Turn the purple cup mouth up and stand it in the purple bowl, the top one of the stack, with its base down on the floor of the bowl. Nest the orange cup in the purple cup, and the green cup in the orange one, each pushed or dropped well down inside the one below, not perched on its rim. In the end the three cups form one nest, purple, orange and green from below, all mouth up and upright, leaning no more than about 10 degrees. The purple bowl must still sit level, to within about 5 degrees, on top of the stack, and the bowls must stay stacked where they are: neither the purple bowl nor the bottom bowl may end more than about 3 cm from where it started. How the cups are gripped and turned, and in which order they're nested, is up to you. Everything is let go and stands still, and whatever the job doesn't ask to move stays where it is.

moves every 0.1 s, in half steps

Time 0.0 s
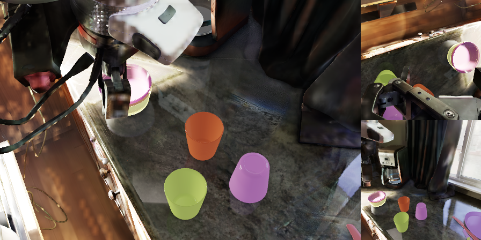C554 R473607341479595522479473594088e374542291

R525518497498508507500
R546536492499518513500
R567550491499526520500
R584556488498530522500
R591556492499532524500
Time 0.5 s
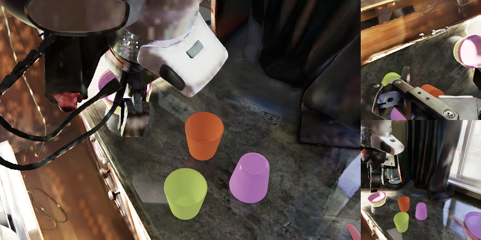C554 R480614339474594524491473596088e382538294

R594550493499534524500
R595548495500534526500
R597548494498534527500
R597548494497534525500
R597550494497534525500
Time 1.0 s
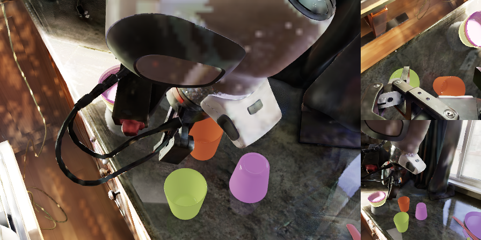C554 R494625337465589528514475596088e403534302

R598550493497534525500
R596550492499534524500
R598550491499534524500
R597550490497534525500
R593548491497532525500
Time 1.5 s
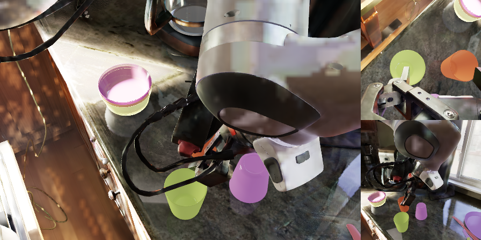C554 R509636335460585535535479591088e424536309

R591548492498532527500
R591546492498532529500
R589546491498530529500
R591546490498530529500
R591546490498530529500
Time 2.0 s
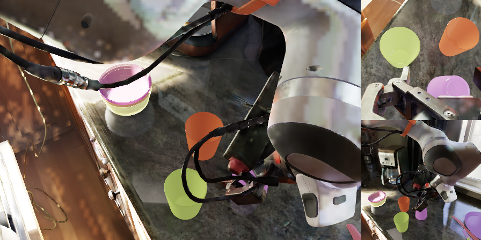C554 R523647333456579542555487583088e444544314

R587544491500530526500
R569530494499522520500
R560524494498520518500
R552514497500516517500
R549508498500516515500
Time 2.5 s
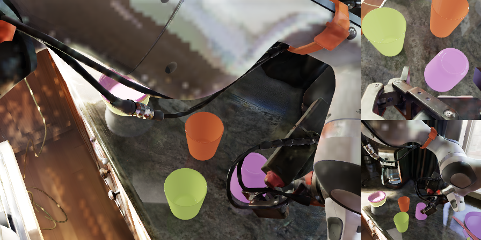C554 R533655332453575547566494575088e458553315

R544506498501514513500
R538506498501512513500
R532504498500512511500
R528502500500510511500
R526500500502510510500
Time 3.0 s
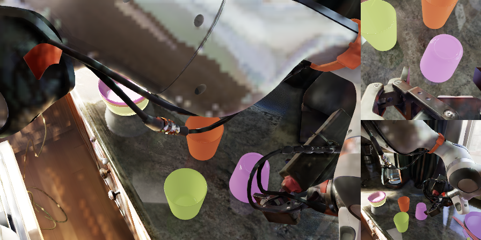C554 R538658331453573549570497571088e464559315

R524498501502510510500
R522498500502508510500
R517494500503506507500
R513492501502506506500
R510488504502504506500
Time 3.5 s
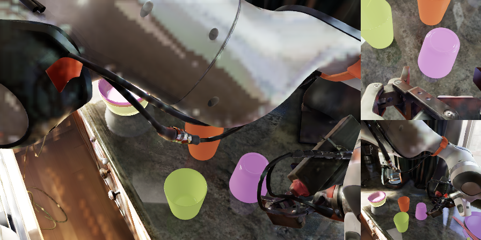C554 R541660330452572550572499569088e467562315

R509486505501504504500
R506486504
R506486504
R505488502
R504494500
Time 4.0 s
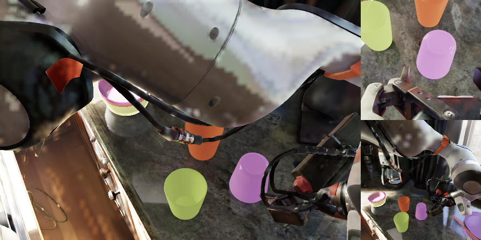C554 R541658331452571551573500568088e467562314

R503498501
hold
hold
hold
hold
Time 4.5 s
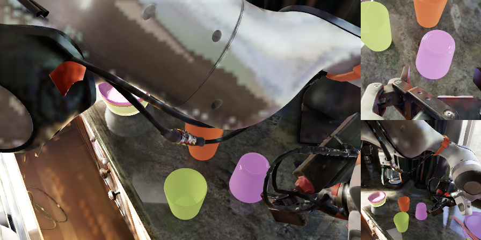C554 R542658331452571552573500568088e467562314

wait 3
R487516516
R474532532
R464548544
R457558549
R456558547
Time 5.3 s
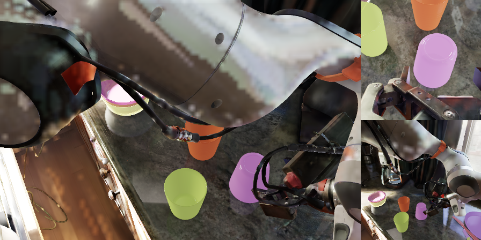C554 R538664336450570552573501568088e467563316

R455552544
R459542533
R463532525
R471520518500500494500
R475510512502500493500
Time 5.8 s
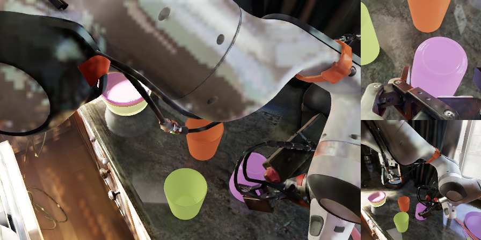C554 R534672342450569552573503568088e467562319

R481502507502500493460
R484500504501500491460
R486498501499500492460
R487498501499500492460
R487498501499498492460
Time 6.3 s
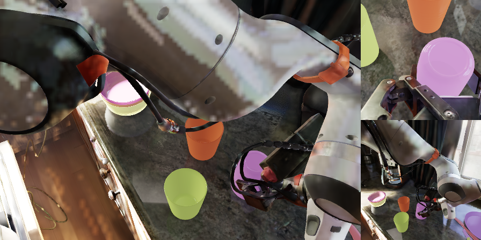C554 R533672343450569552574502567068e466562319

R488498503499498492460
R486498501500498494460
R485500500
R488502496
R493504492
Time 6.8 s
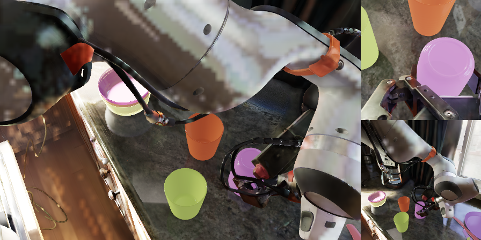C554 R532672343452571552573500568068e464559319

R498504494
R502498495493502498490
R504490499485506495490
R504478499473510491490
R502466499461514488490
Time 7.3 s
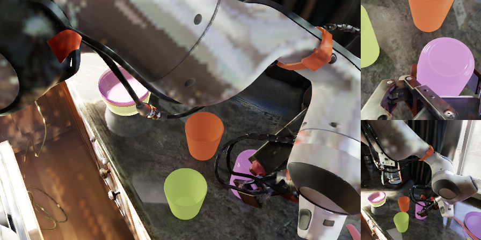C554 R532671342456576548575501566068e461556320

R497458499452516487490
R496454500449518486490
R495460493449520486490
R497468486450522483490
R500478478450522483490
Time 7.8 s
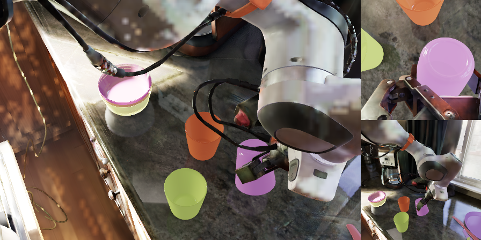C554 R533665342469592526582512556068e448547323

R504486473450522483490
R510492470451522485490
R513496467450522483490
R518502465450522483490
R522504463450520483490
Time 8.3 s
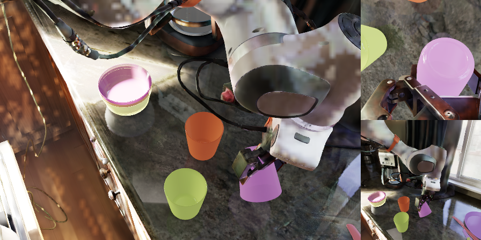C554 R535664336481598499589517541068e441543324

R524504463452520482490
R527504459451520480490
R529506459450522481490
R529506459449522479490
R534510461449522479490
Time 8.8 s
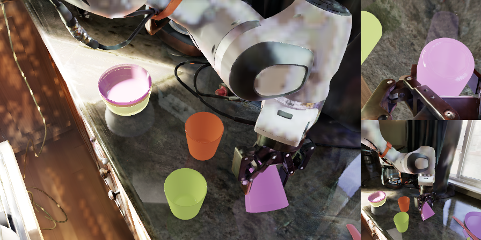C554 R537665329491596472595517526068e440544328

R538514459447520480490
R540516460447520480490
R544516459445520481490
R546514458444522479490
R547512460443522480490
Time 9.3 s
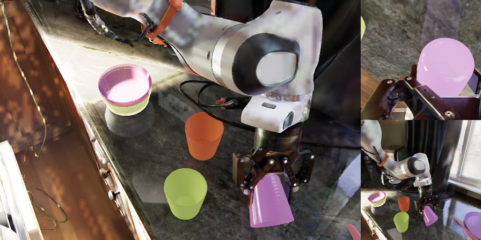C554 R539669322497585447599511511068e443548336

R545516463441522480490
R544524465439522481490
R542530475448518482490
R538534483456512487490
R537524490468508489490
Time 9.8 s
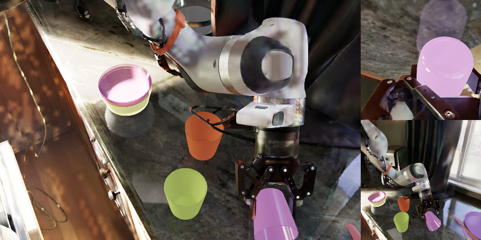C554 R541674318497569427600503499068e448557348

R531522492476506492490
R528524493483506494490
R526524494487504494520
R522524496490502496520
R521524498490502497520
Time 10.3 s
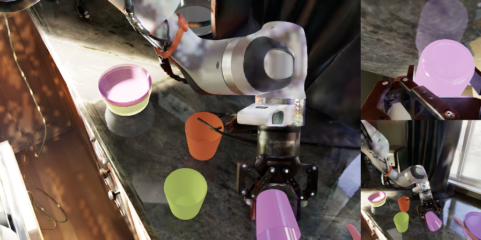C554 R542675317497564423600502497080e449560351

R521520498492502497513
R522514502494502496500
R524508506494502496500
R523504504
R516504502
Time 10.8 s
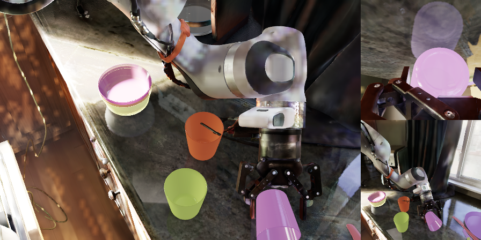C554 R545677317498562422600500497088e451563353

R508502499
hold
R493498498
R492496501
R493496503509500501500
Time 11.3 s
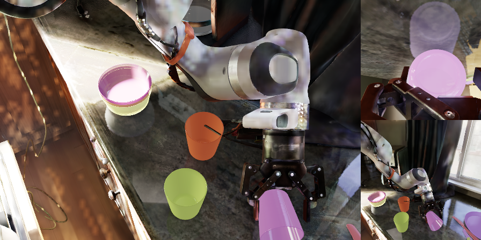C554 R546677317498561421600499496088e452565353

R493496503518500502500
R494496500534500499500
R494494500548498501500
R491490499558496499500
R485488500562496499500
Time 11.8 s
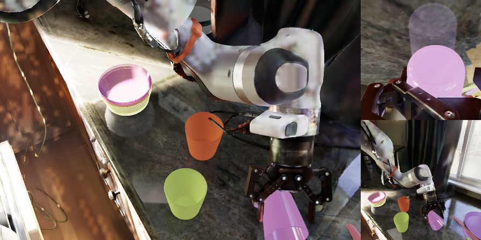C554 R548677316497574433600499494088e452560347

R477488503564496498500
R475490508564494498500
R474492510562492499500
R474492510561492497500
R476494510561494497500
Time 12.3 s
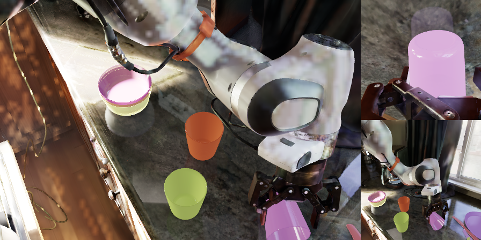C554 R548676316497593463600501493088e449551333

R478494509561494495500
R479494506558494494500
R481494505557494492500
R480496504555494493500
R482496503555494493500
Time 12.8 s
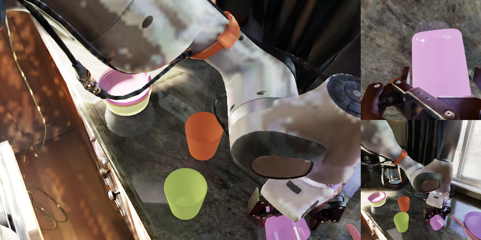C554 R547676316498600499600502494088e448547322

R483496500538494493500
R485496500521496494500
R482496503509496494500
R480498510503496497500
R480498508
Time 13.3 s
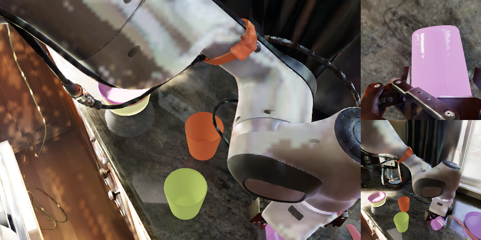C554 R547676317499599511600502495088e448546319

R481498501
R484498498
R488496496
R495498498
hold
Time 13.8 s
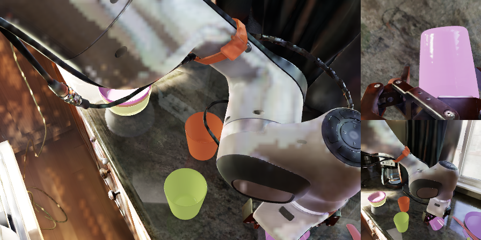C554 R545675317500599512600500497088e446545318

hold
R504502499
R504502499
R504502499
R504502499
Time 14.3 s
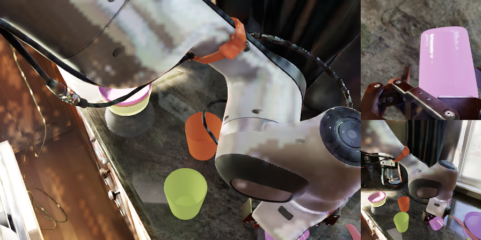C554 R545675317500599512600500497088e445545318

R504502499
R504504499
R504504499
R504504499
R502504499
R502504499
R502504499
R504502500
R504502500
R504500500
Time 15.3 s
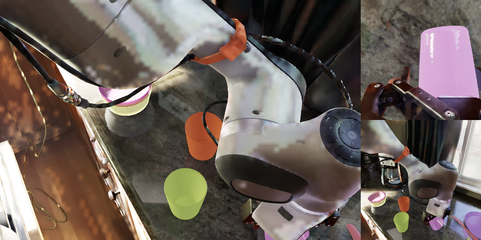C554 R545676316500599512600500497088e446545318

R504500500
hold
hold
hold
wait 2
R498500501517498500500
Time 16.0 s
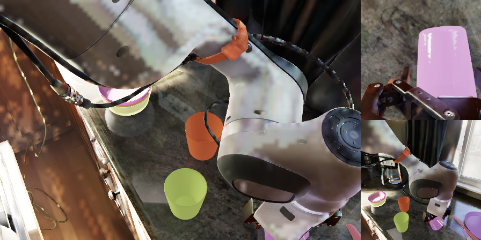C554 R545676317501599512600500496088e446545318

R501500502532496500500
R499502498544492502500
R500500494550490502500
R502500495552490501500
R504500500554488500500
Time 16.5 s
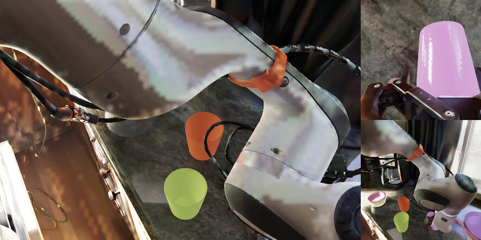C554 R545676317500592539600500499088e450547314

R506500504550488502500
R507500506546490501500
R507500506535492501500
R505500507526494500500
R503500507517494500460
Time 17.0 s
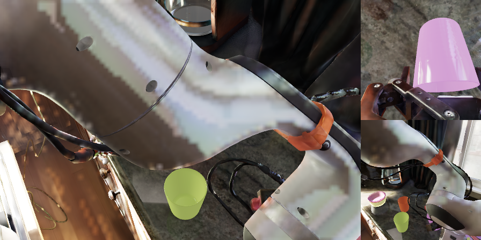C554 R546677316498581559600500503086e456551309

R501498508511496500460
R498496507507496502460
R497494503505498502460
R495496504505498502460
R496496500503498501460
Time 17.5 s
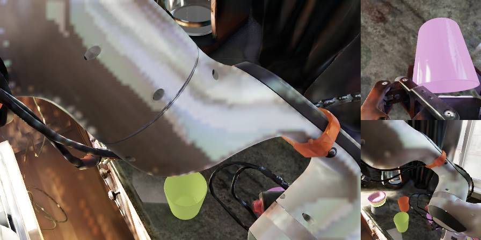C554 R546676318498579561600500504076e457552308

R497496497
R497498497
hold
hold
R497478499493496498490
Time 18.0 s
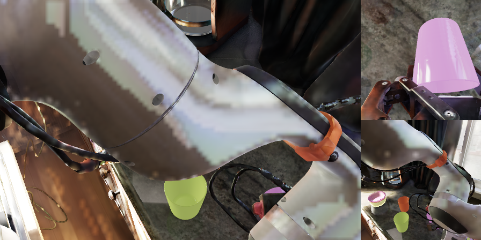C554 R546676317497578562600499505076e456552307

R497456497487492494490
R497414499476486488490
R495376504467484481490
R480362521461482477490
R465362536459484473490
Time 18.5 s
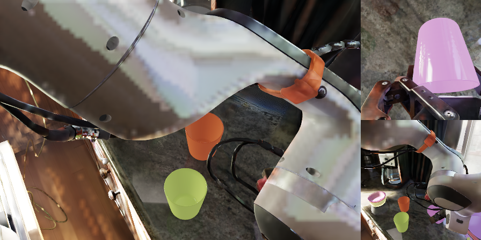C554 R548661317497587549598493519076e448546309

R438394550462486474490
R422424559465488477490
R419452556470490479490
R417468561473490481490
R415474564475490480490
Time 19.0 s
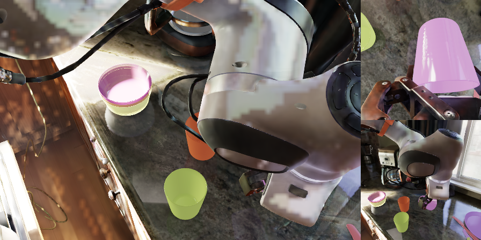C554 R539648327503596529594487532076e427536310

R414476566475490480490
R414474571477490479490
R414472571477488479490
R414472571478488477490
R416472570478488477490
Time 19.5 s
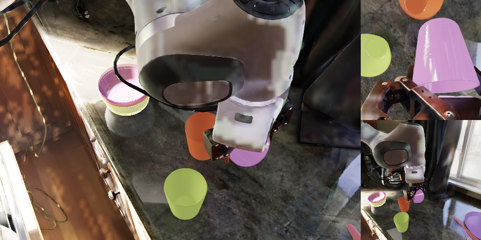C554 R526644340510599512589485544076e412534310

R416472570478488477490
R418472569479488478490
R418472569479488478490
R419472568479486478490
R421472566479486478490
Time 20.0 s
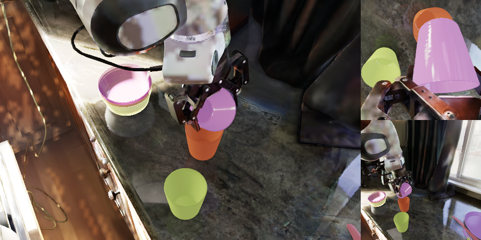C554 R514640353520598497582485555076e398533310

R419474567479486478490
R417476563477486479490
R417476563477486481490
R417482561477486481490
R419484562476486482490
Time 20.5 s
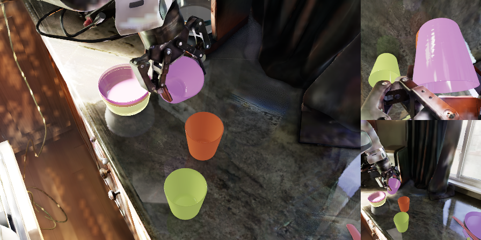C554 R501636367532593484574486566076e389535311

R422488559476486482490
R423496561476486482490
R425502562475484480490
R430504562477484481490
R433514563477484481490
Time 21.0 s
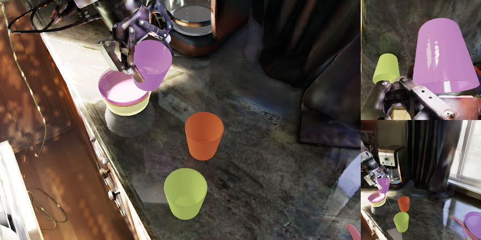C554 R488637378544585472565491576076e384536314

R435522564478486483490
R441530564479486485490
R456526552486490491490
R465528546487492494490
R473524541490494496490
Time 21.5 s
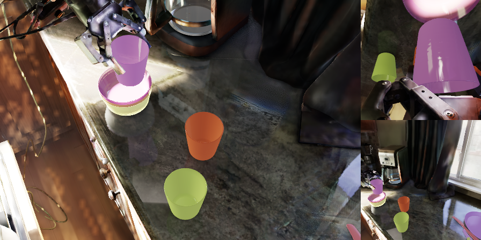C554 R478641386555577466558495582076e386536318

R477524539490494496490
R478522537491494495490
R480520531494496496490
R482518526495496498490
R484516524
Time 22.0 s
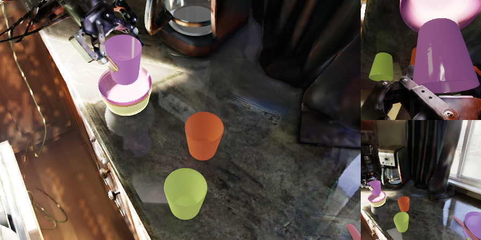C554 R475644391558572463555499584076e391535322

R485514521497498499490
R485514521497498497490
R485514521495496498490
R488512518
R491510514
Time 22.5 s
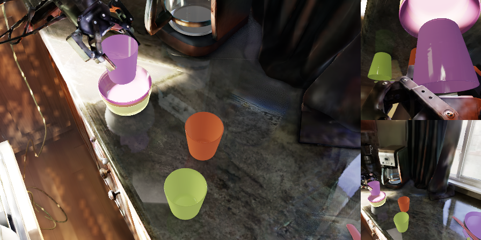C554 R473645393560570462553500585076e395535324

R495506509
R496504506
R496502506
R495502504
R496502501
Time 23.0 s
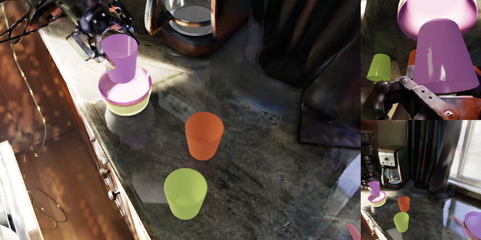C554 R473646394560571462553500585076e397535324

hold
hold
hold
R505516496
R510534492
R510556492
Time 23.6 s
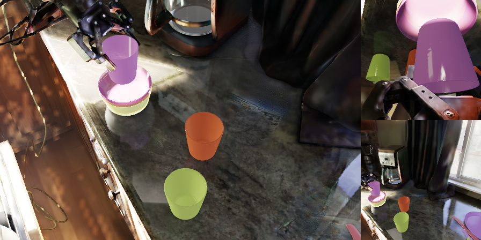C554 R473647394561570462553500585076e399535325

R508576493
R505576496
R502570499
R500556500
R498542501
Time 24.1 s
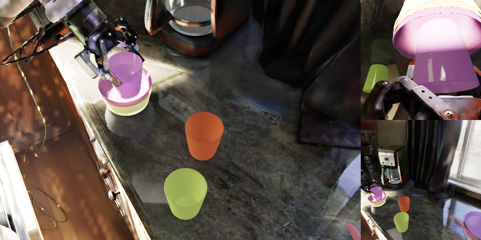C554 R474658393561570462553500585076e410536329

R498528501
R498520501
R498514501
R500510500
R500508500
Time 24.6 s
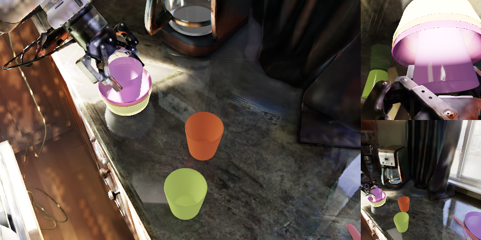C554 R474661394560570462553500585076e414536330

R500506500
R499506498501500502514
R499506498501500502512
R499506498501500502512
R499506498501500502506
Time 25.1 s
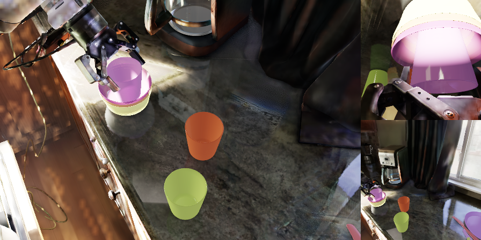C554 R474662394560570462553500585088e414536330

R497506499
R498504501
hold
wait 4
R493482505506500504500
R486462508510500509500
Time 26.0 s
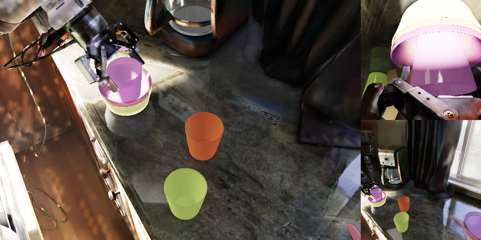C554 R473663395559572463553500585088e413536329

R488434496517500521500
R498406484523496525500
R527412455524494523487
R548428431524492516487
R551456417523494515490
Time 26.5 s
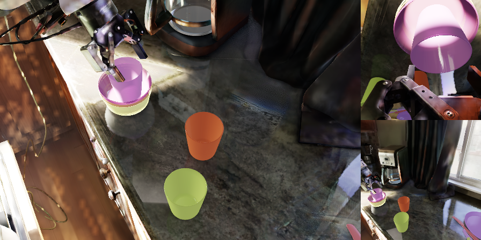C554 R477653391544586474554498584075e395535322

R549478412522494517491
R545488413521494522491
R542492421521494522493
R542492426522494523491
R540492428522494523491
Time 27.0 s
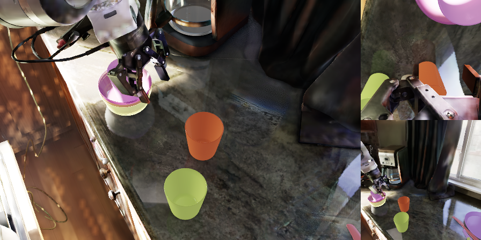C554 R489652376533593485554494584060e391535314

R537492431522494523493
R540492433523494525491
R539494435525492525491
R536494443524492523494
R523496465517494517500
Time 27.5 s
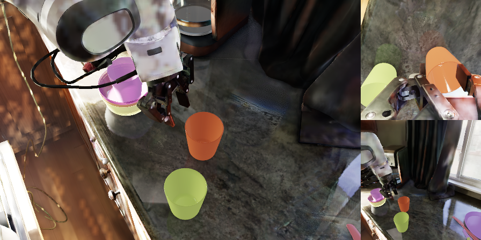C554 R499651361520598498554491584047e394534309

R518498476515494516491
R516498487515494516491
R517498489513494516493
R517498489511494517500
R512500491508494516500
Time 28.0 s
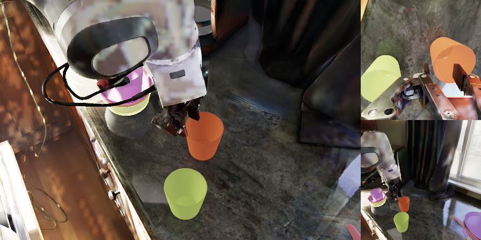C554 R504651355515599504554488583038e397534307

R507500497508494514500
R504498499508496514500
R502498499508496514500
R504496499508496514500
R503496501507496512500
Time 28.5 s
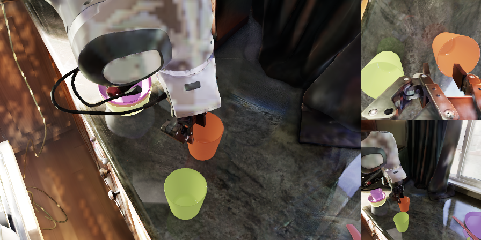C554 R506651352511599507554488583038e400533307

R500498504506496510500
R496498510506494509500
R492498512506494509500
R490496513506496509500
R490496513503496507500
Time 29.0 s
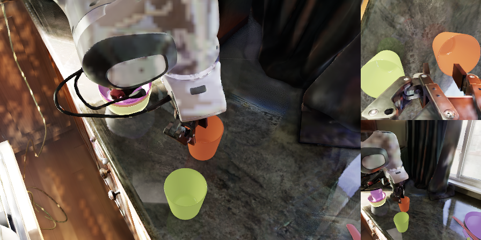C554 R507651351509599509554488584038e401533307

R494496511502496506500
R497498508
hold
hold
hold
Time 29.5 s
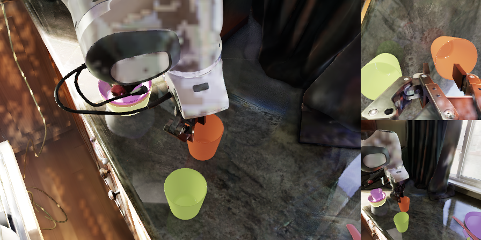C554 R506650353506599510552488584038e402533307

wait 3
R503522501
R503544503
R504558505
R507568506
R507562506
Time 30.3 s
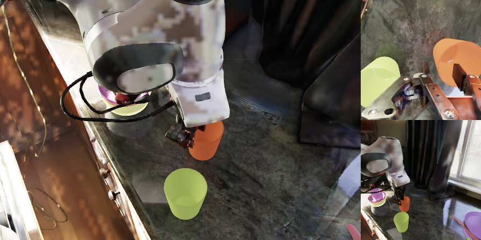C554 R506657353505599509553490584038e407533309

R506552504
R504536505
R503524503
R501514502502500495462
R501508502502500495462
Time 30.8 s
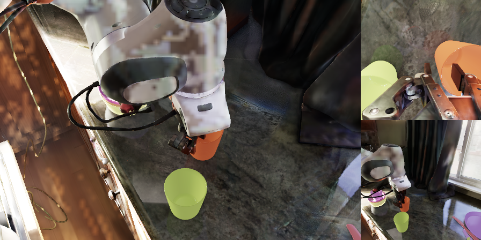C554 R507663353504600509553490584030e412533311

R501506502502502495466
R500504500502502495476
R500504500502500495486
R500504500502500495495
R497506499
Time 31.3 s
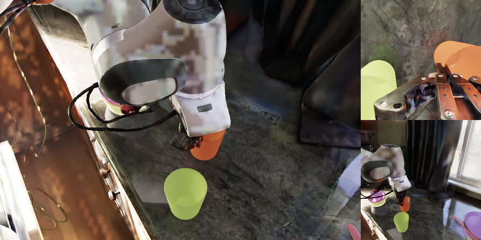C554 R508663354506599510553489584003e412533311

R496504500
R493504498
R492504497
R493504498
R493504498
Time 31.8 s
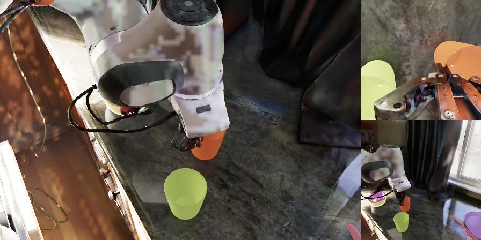C554 R508663354507599510553488584003e411533311

R493504498
R493482498
R493460498
R472430515
R450400532
R428386552
R412384567
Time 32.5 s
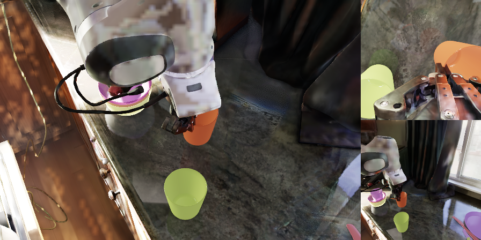C554 R502653359506599511551487585003e403533308

R401390571
R398400568
R403414560496506501498
R412426550496506501498
R423436544496506501498
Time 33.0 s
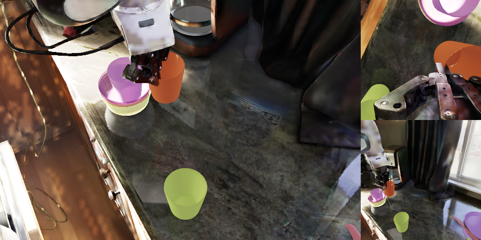C554 R486638373506599511551487585003e388535302

R426444542498506501498
R428448546498506501498
R431452544496506501498
R448462531496506500498
R455474527496506500498
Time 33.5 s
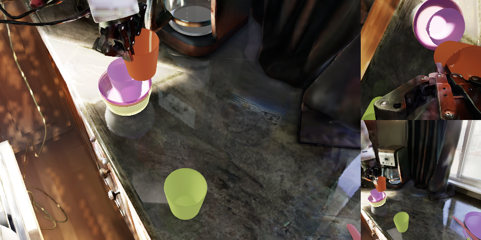C554 R475632382507599512551486585003e382537299

R461484522496506501498
R463490521496506501498
R464492518496506501498
R469492514496506501498
R472494511496504501498
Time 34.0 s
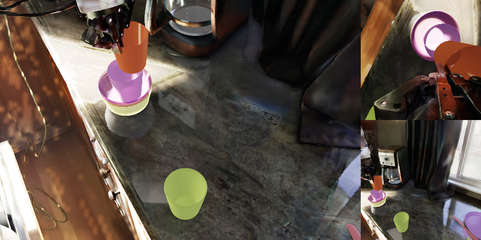C554 R470632387507599512551487585003e381537298

R475494508496504501498
R477494507496506501498
R477494507496506500498
R477494507496506500498
R482494503496506500498
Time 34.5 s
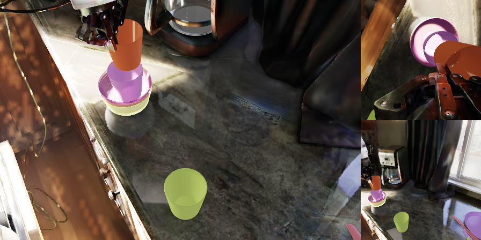C554 R467633389506599511551487585003e381537298

R487494499496506501498
R490492497
R491492495
R491492495
R491492495
R494492496
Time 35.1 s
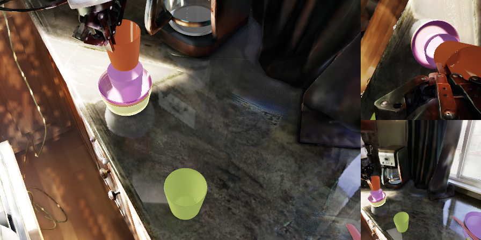C554 R466633389506599511552488584003e381538298

R497490497
R499490498
R504492499
R506496498
R506500498
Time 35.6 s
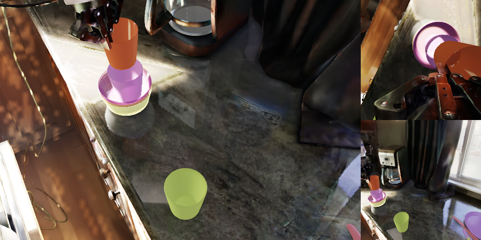C554 R465631389506599510553488584003e380538298

R506502498
R504502499
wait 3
R500528500
R497556499
R497584497
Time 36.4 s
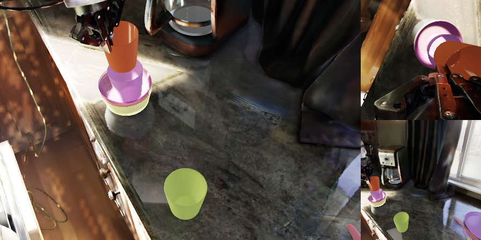C554 R465634388506599509553489584003e380538299

R497606499
R498590501
R499578503
R500564506
R502550506
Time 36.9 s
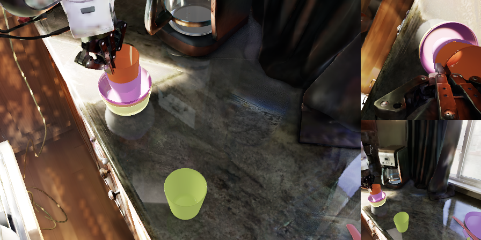C554 R464648387505600508553491584003e385536302

R500542506
R502532506
R502526506
R502522506
R501520504
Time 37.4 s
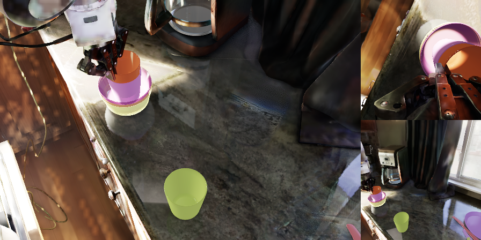C554 R464652388505600508553491584003e387535304

R500518504
R500516504
R500514504506500498536
R501512504506500498536
R501512504506500498532
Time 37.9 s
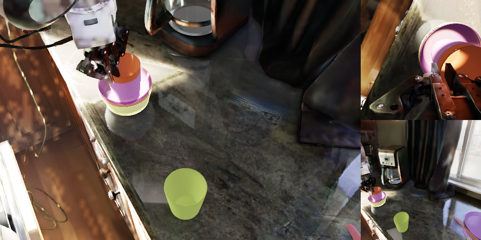C554 R464653388506599509554489584020e387535304

R499510503504498499523
R498508501502498499514
R498504501502498499505
hold
hold
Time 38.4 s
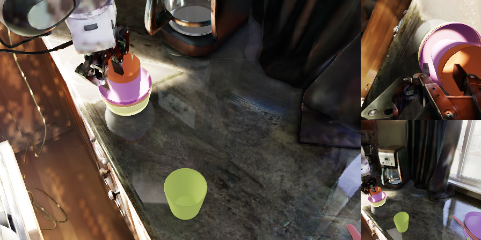C554 R465654388506599510553488584039e387535304

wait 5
R498476501500498500500
R499452498500494500500
R512442471500490500500
R523440444498488501500
R532446423498486501500
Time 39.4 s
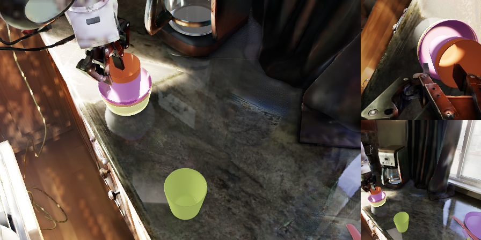C554 R466649386506599512549487586039e384536302

R539458407496486501500
R541472398496486500500
R545482390493488498500
R531490410493490498500
R531492410493490498500
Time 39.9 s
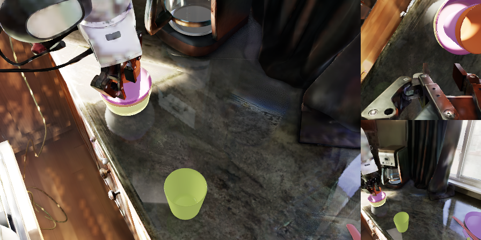C554 R474645372505599513542486590039e381538297

R532490408493490498500
R539490397494488500500
R530490413496492500500
R529490411496492500500
R530490408494490500500
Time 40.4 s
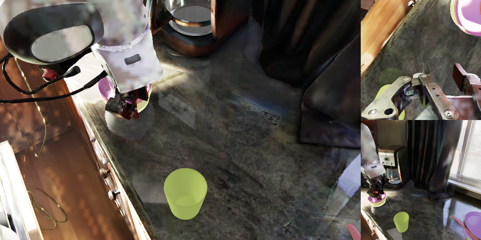C554 R481644360504599514536486592039e380538295

R537490397494488500500
R528492414494492500500
R530492413494490500500
R531494410494490500500
R538494399494488500500
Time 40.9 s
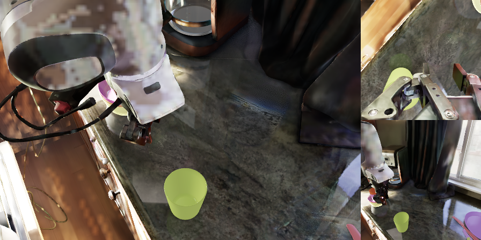C554 R487644347505599514530485594039e380539294

R532494417494492502500
R533500414493490503500
R538506412493488503500
R542512406491488504500
R539510418493492503500
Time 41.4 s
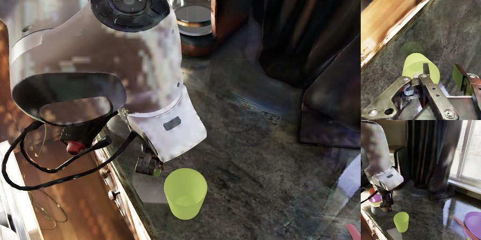C554 R492645334504599515523485596039e381538294

R537514425493492503500
R534516435493492503500
R534516439492494501500
R532516444492496501500
R529514448492496501500
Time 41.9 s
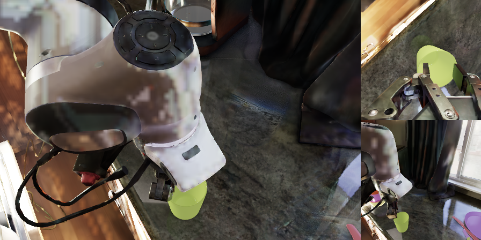C554 R496648326503599515519485597039e386537295

R527510453492496501500
R525508456492496501500
R524508456494498500500
R522508457494498500500
R522508457493498498500
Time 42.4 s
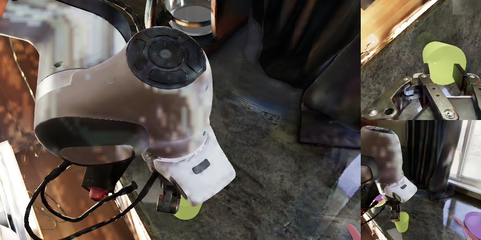C554 R498650323502599515517485597039e389536295

R519504462493498498500
R517502467493498498500
R514500471492500501500
R513500473492500501500
R511500474492500501500
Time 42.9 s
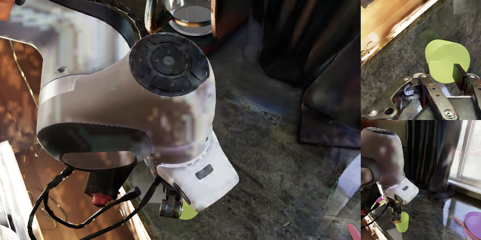C554 R499651321502599514516485598039e390536296

R511498474494500500500
R508498477
R505498485
R502500493
hold
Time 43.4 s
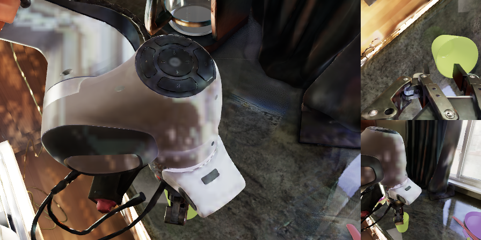C554 R501650318503599512517488598039e391535296

hold
R496498501
R496498501
R496498501
hold
hold
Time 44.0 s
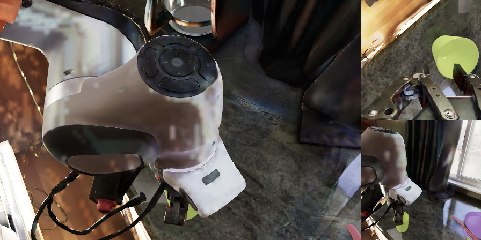C554 R500651318502599512517488598039e392535297

hold
R500520504
R500542506
R499558509
R503570512
R503566514
R506558515
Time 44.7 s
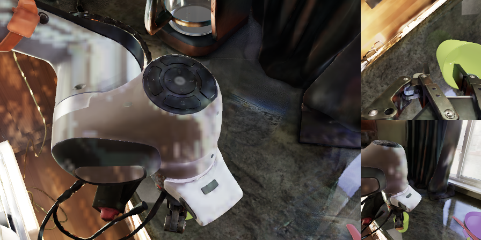C554 R500659318501599510516490598039e396534298

R506542515
R506530515
R504520516505502496462
R504514516505502496462
R503510514505502496465
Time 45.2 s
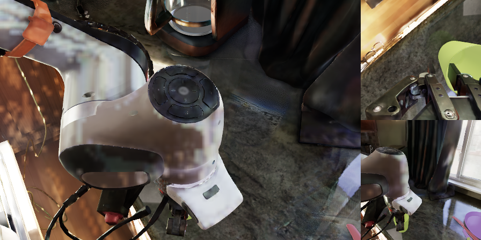C554 R500662318500600510516491598020e400534299

R503510514505502496475
R503508514505502496485
R503508514505502496495
R501508513
R499508509
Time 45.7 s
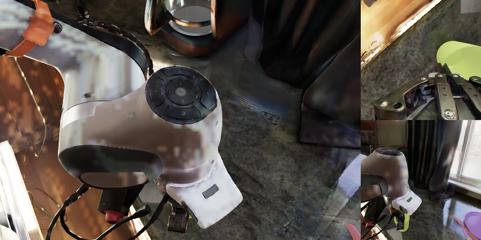C554 R501662319502599511517489598003e400534299

R498508505
R494508502
R494508502
R494508500
R494508500
R494484502
R494460502
R479430534
R463400564
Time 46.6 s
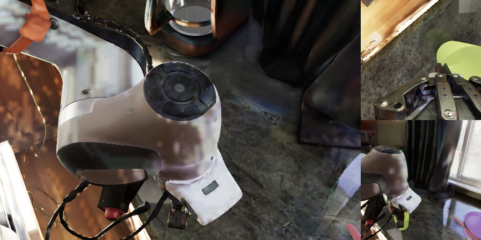C554 R501660322502599512516488598003e398534298

R455394582
R450400586
R447416579
R457438556
R457444554
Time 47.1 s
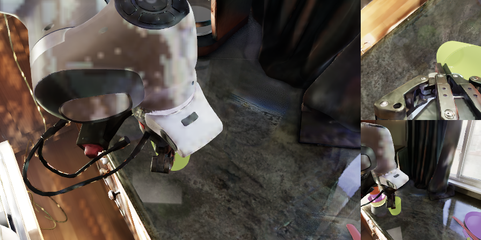C554 R494646337503599513515487598003e386537295

R456446556
R452440564
R460446552
R460442552
R459440555496504501497
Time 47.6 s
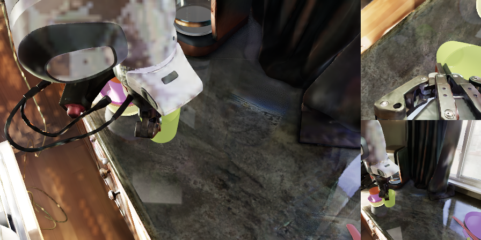C554 R488640348502599513514486598003e382538294

R457436564496504501497
R462444551496506501497
R461446554496506501497
R460448557496506501497
R456446567496506501497
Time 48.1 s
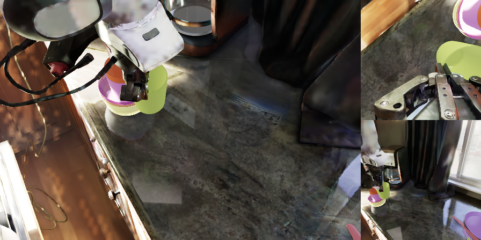C554 R482633361503599514514486598003e380539293

R462452551494504502497
R460456557494504502497
R457462560494506502497
R456464567494506502497
R462470556494506502497
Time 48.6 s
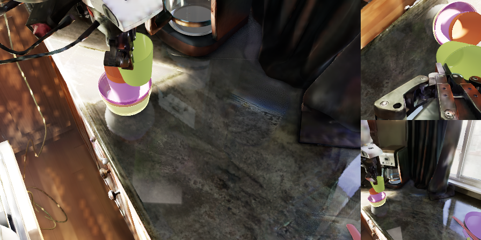C554 R476628373503599514514486598003e379539293

R466480550494506502497
R472488543494506502497
R475494540493506505497
R481496538494504502497
R485496534494504502497
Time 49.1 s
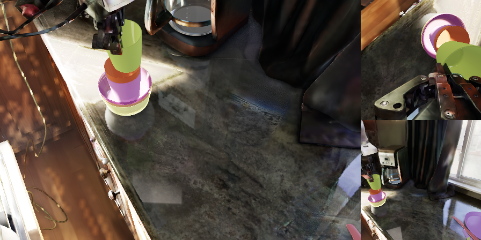C554 R470627381503599514514486598003e380539294

R489496528494506502497
R491496525496506501497
R492494524496506501497
R492494524
R494494524
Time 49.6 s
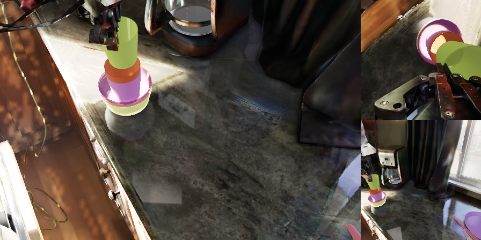C554 R468628385501599513515487598003e382538295

R495492521
R498492516
R500492511
R501490508
R501490508
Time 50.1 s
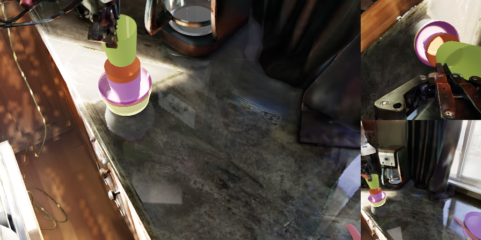C554 R468628387501599513515487598003e382537296

R502492506
R503494501
R503498497
R502500493
R503500490
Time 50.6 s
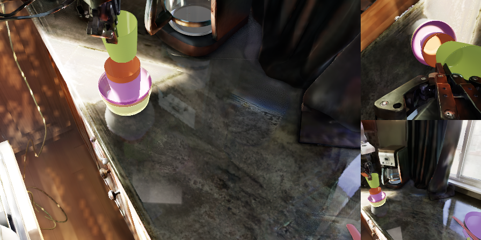C554 R468627388502599512517487598003e383537297

R501500491
R502500493
R500500496
hold
hold
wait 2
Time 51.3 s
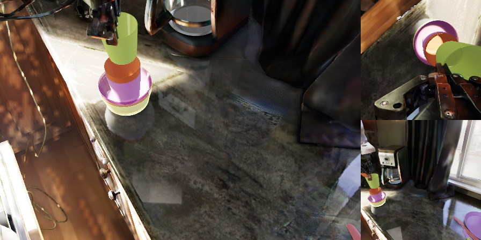C554 R468627387502599511517488598003e383537297

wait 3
R495524493
R489550489
R490578491
R495598498
R500586504
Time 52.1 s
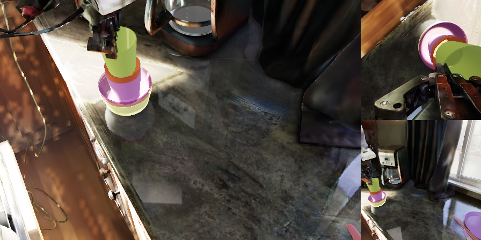C554 R467636385501600509517491598003e383537298

R501576508
R500564511
R500550511506498498497
R498542512506500498497
R497530510506500500497
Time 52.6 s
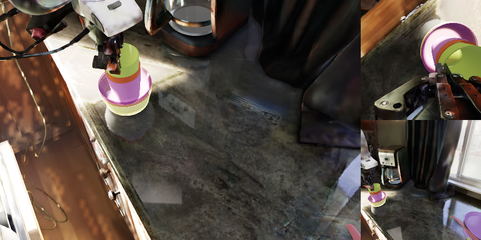C554 R467646386502600509517491598003e387535301

R497524510506500500497
R498520507508500499497
R498518507508500499497
R497516508508500499497
R497514508506500500497
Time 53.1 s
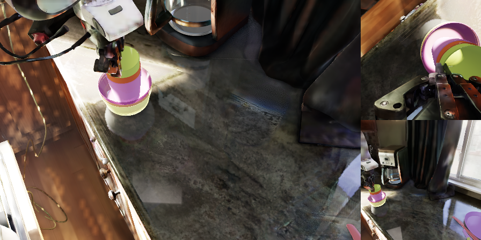C554 R467647386502600509517491598003e388535302

R497512508506500500535
R497512508506500500535
R497512508506500500532
R496510506506500500523
R495508504504500499514
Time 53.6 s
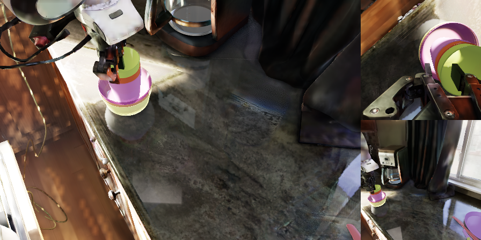C554 R468649386502599511517489598036e388535302

R495504504502500499505
R494500502
R496498501
hold
hold
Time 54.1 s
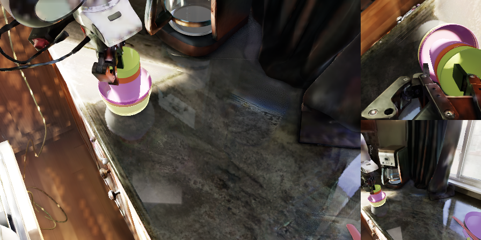C554 R467649387502599512516488598039e388535302

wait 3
R499478498
R499458498
R494422490500500500514
R486390480499500503514
R475374463499502503540
R466368447498502501537
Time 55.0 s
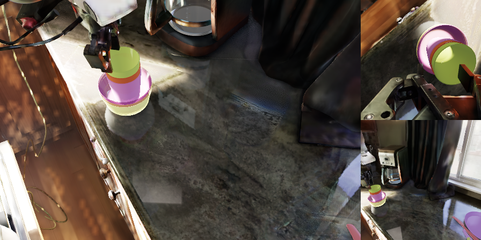C554 R465636385502599513516487598057e382538297

R470406452498502501536
R481442462497500499527
R490476474496500500518
R497496482494500502509
R500504483494500502500
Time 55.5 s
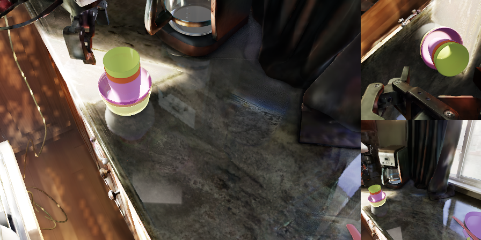C554 R462626382503599514516486598088e374542291

R500504485494500502500
R503502486
R503500492
R503498497
hold
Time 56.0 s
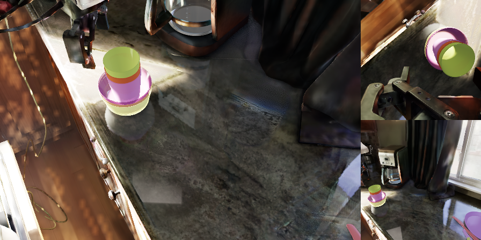C554 R462627380502599512516488598088e374542290

hold
hold
hold
hold
hold
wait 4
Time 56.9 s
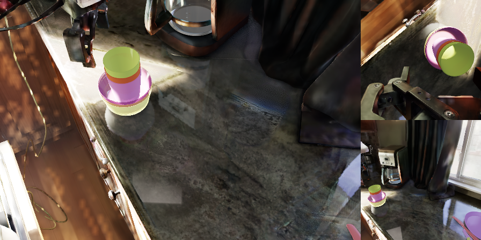C554 R462626380502599512516488598088e374541291

hold
hold
hold
hold
hold
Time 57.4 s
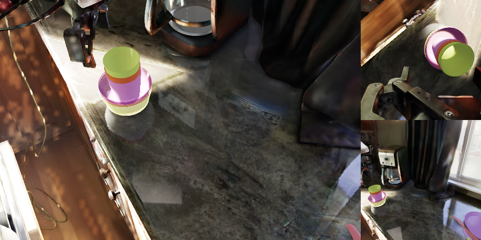C554 R462626380502599512516488598088e374541291

hold
hold
hold
hold
hold
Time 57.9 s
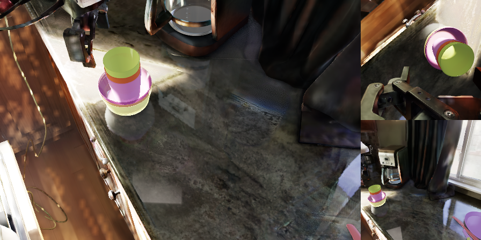C554 R462626380502599512516488598088e375541291

hold
hold
hold
hold
hold
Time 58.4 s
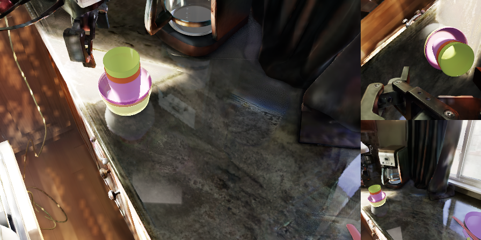C554 R462626380502599512516488598088e375541291

done
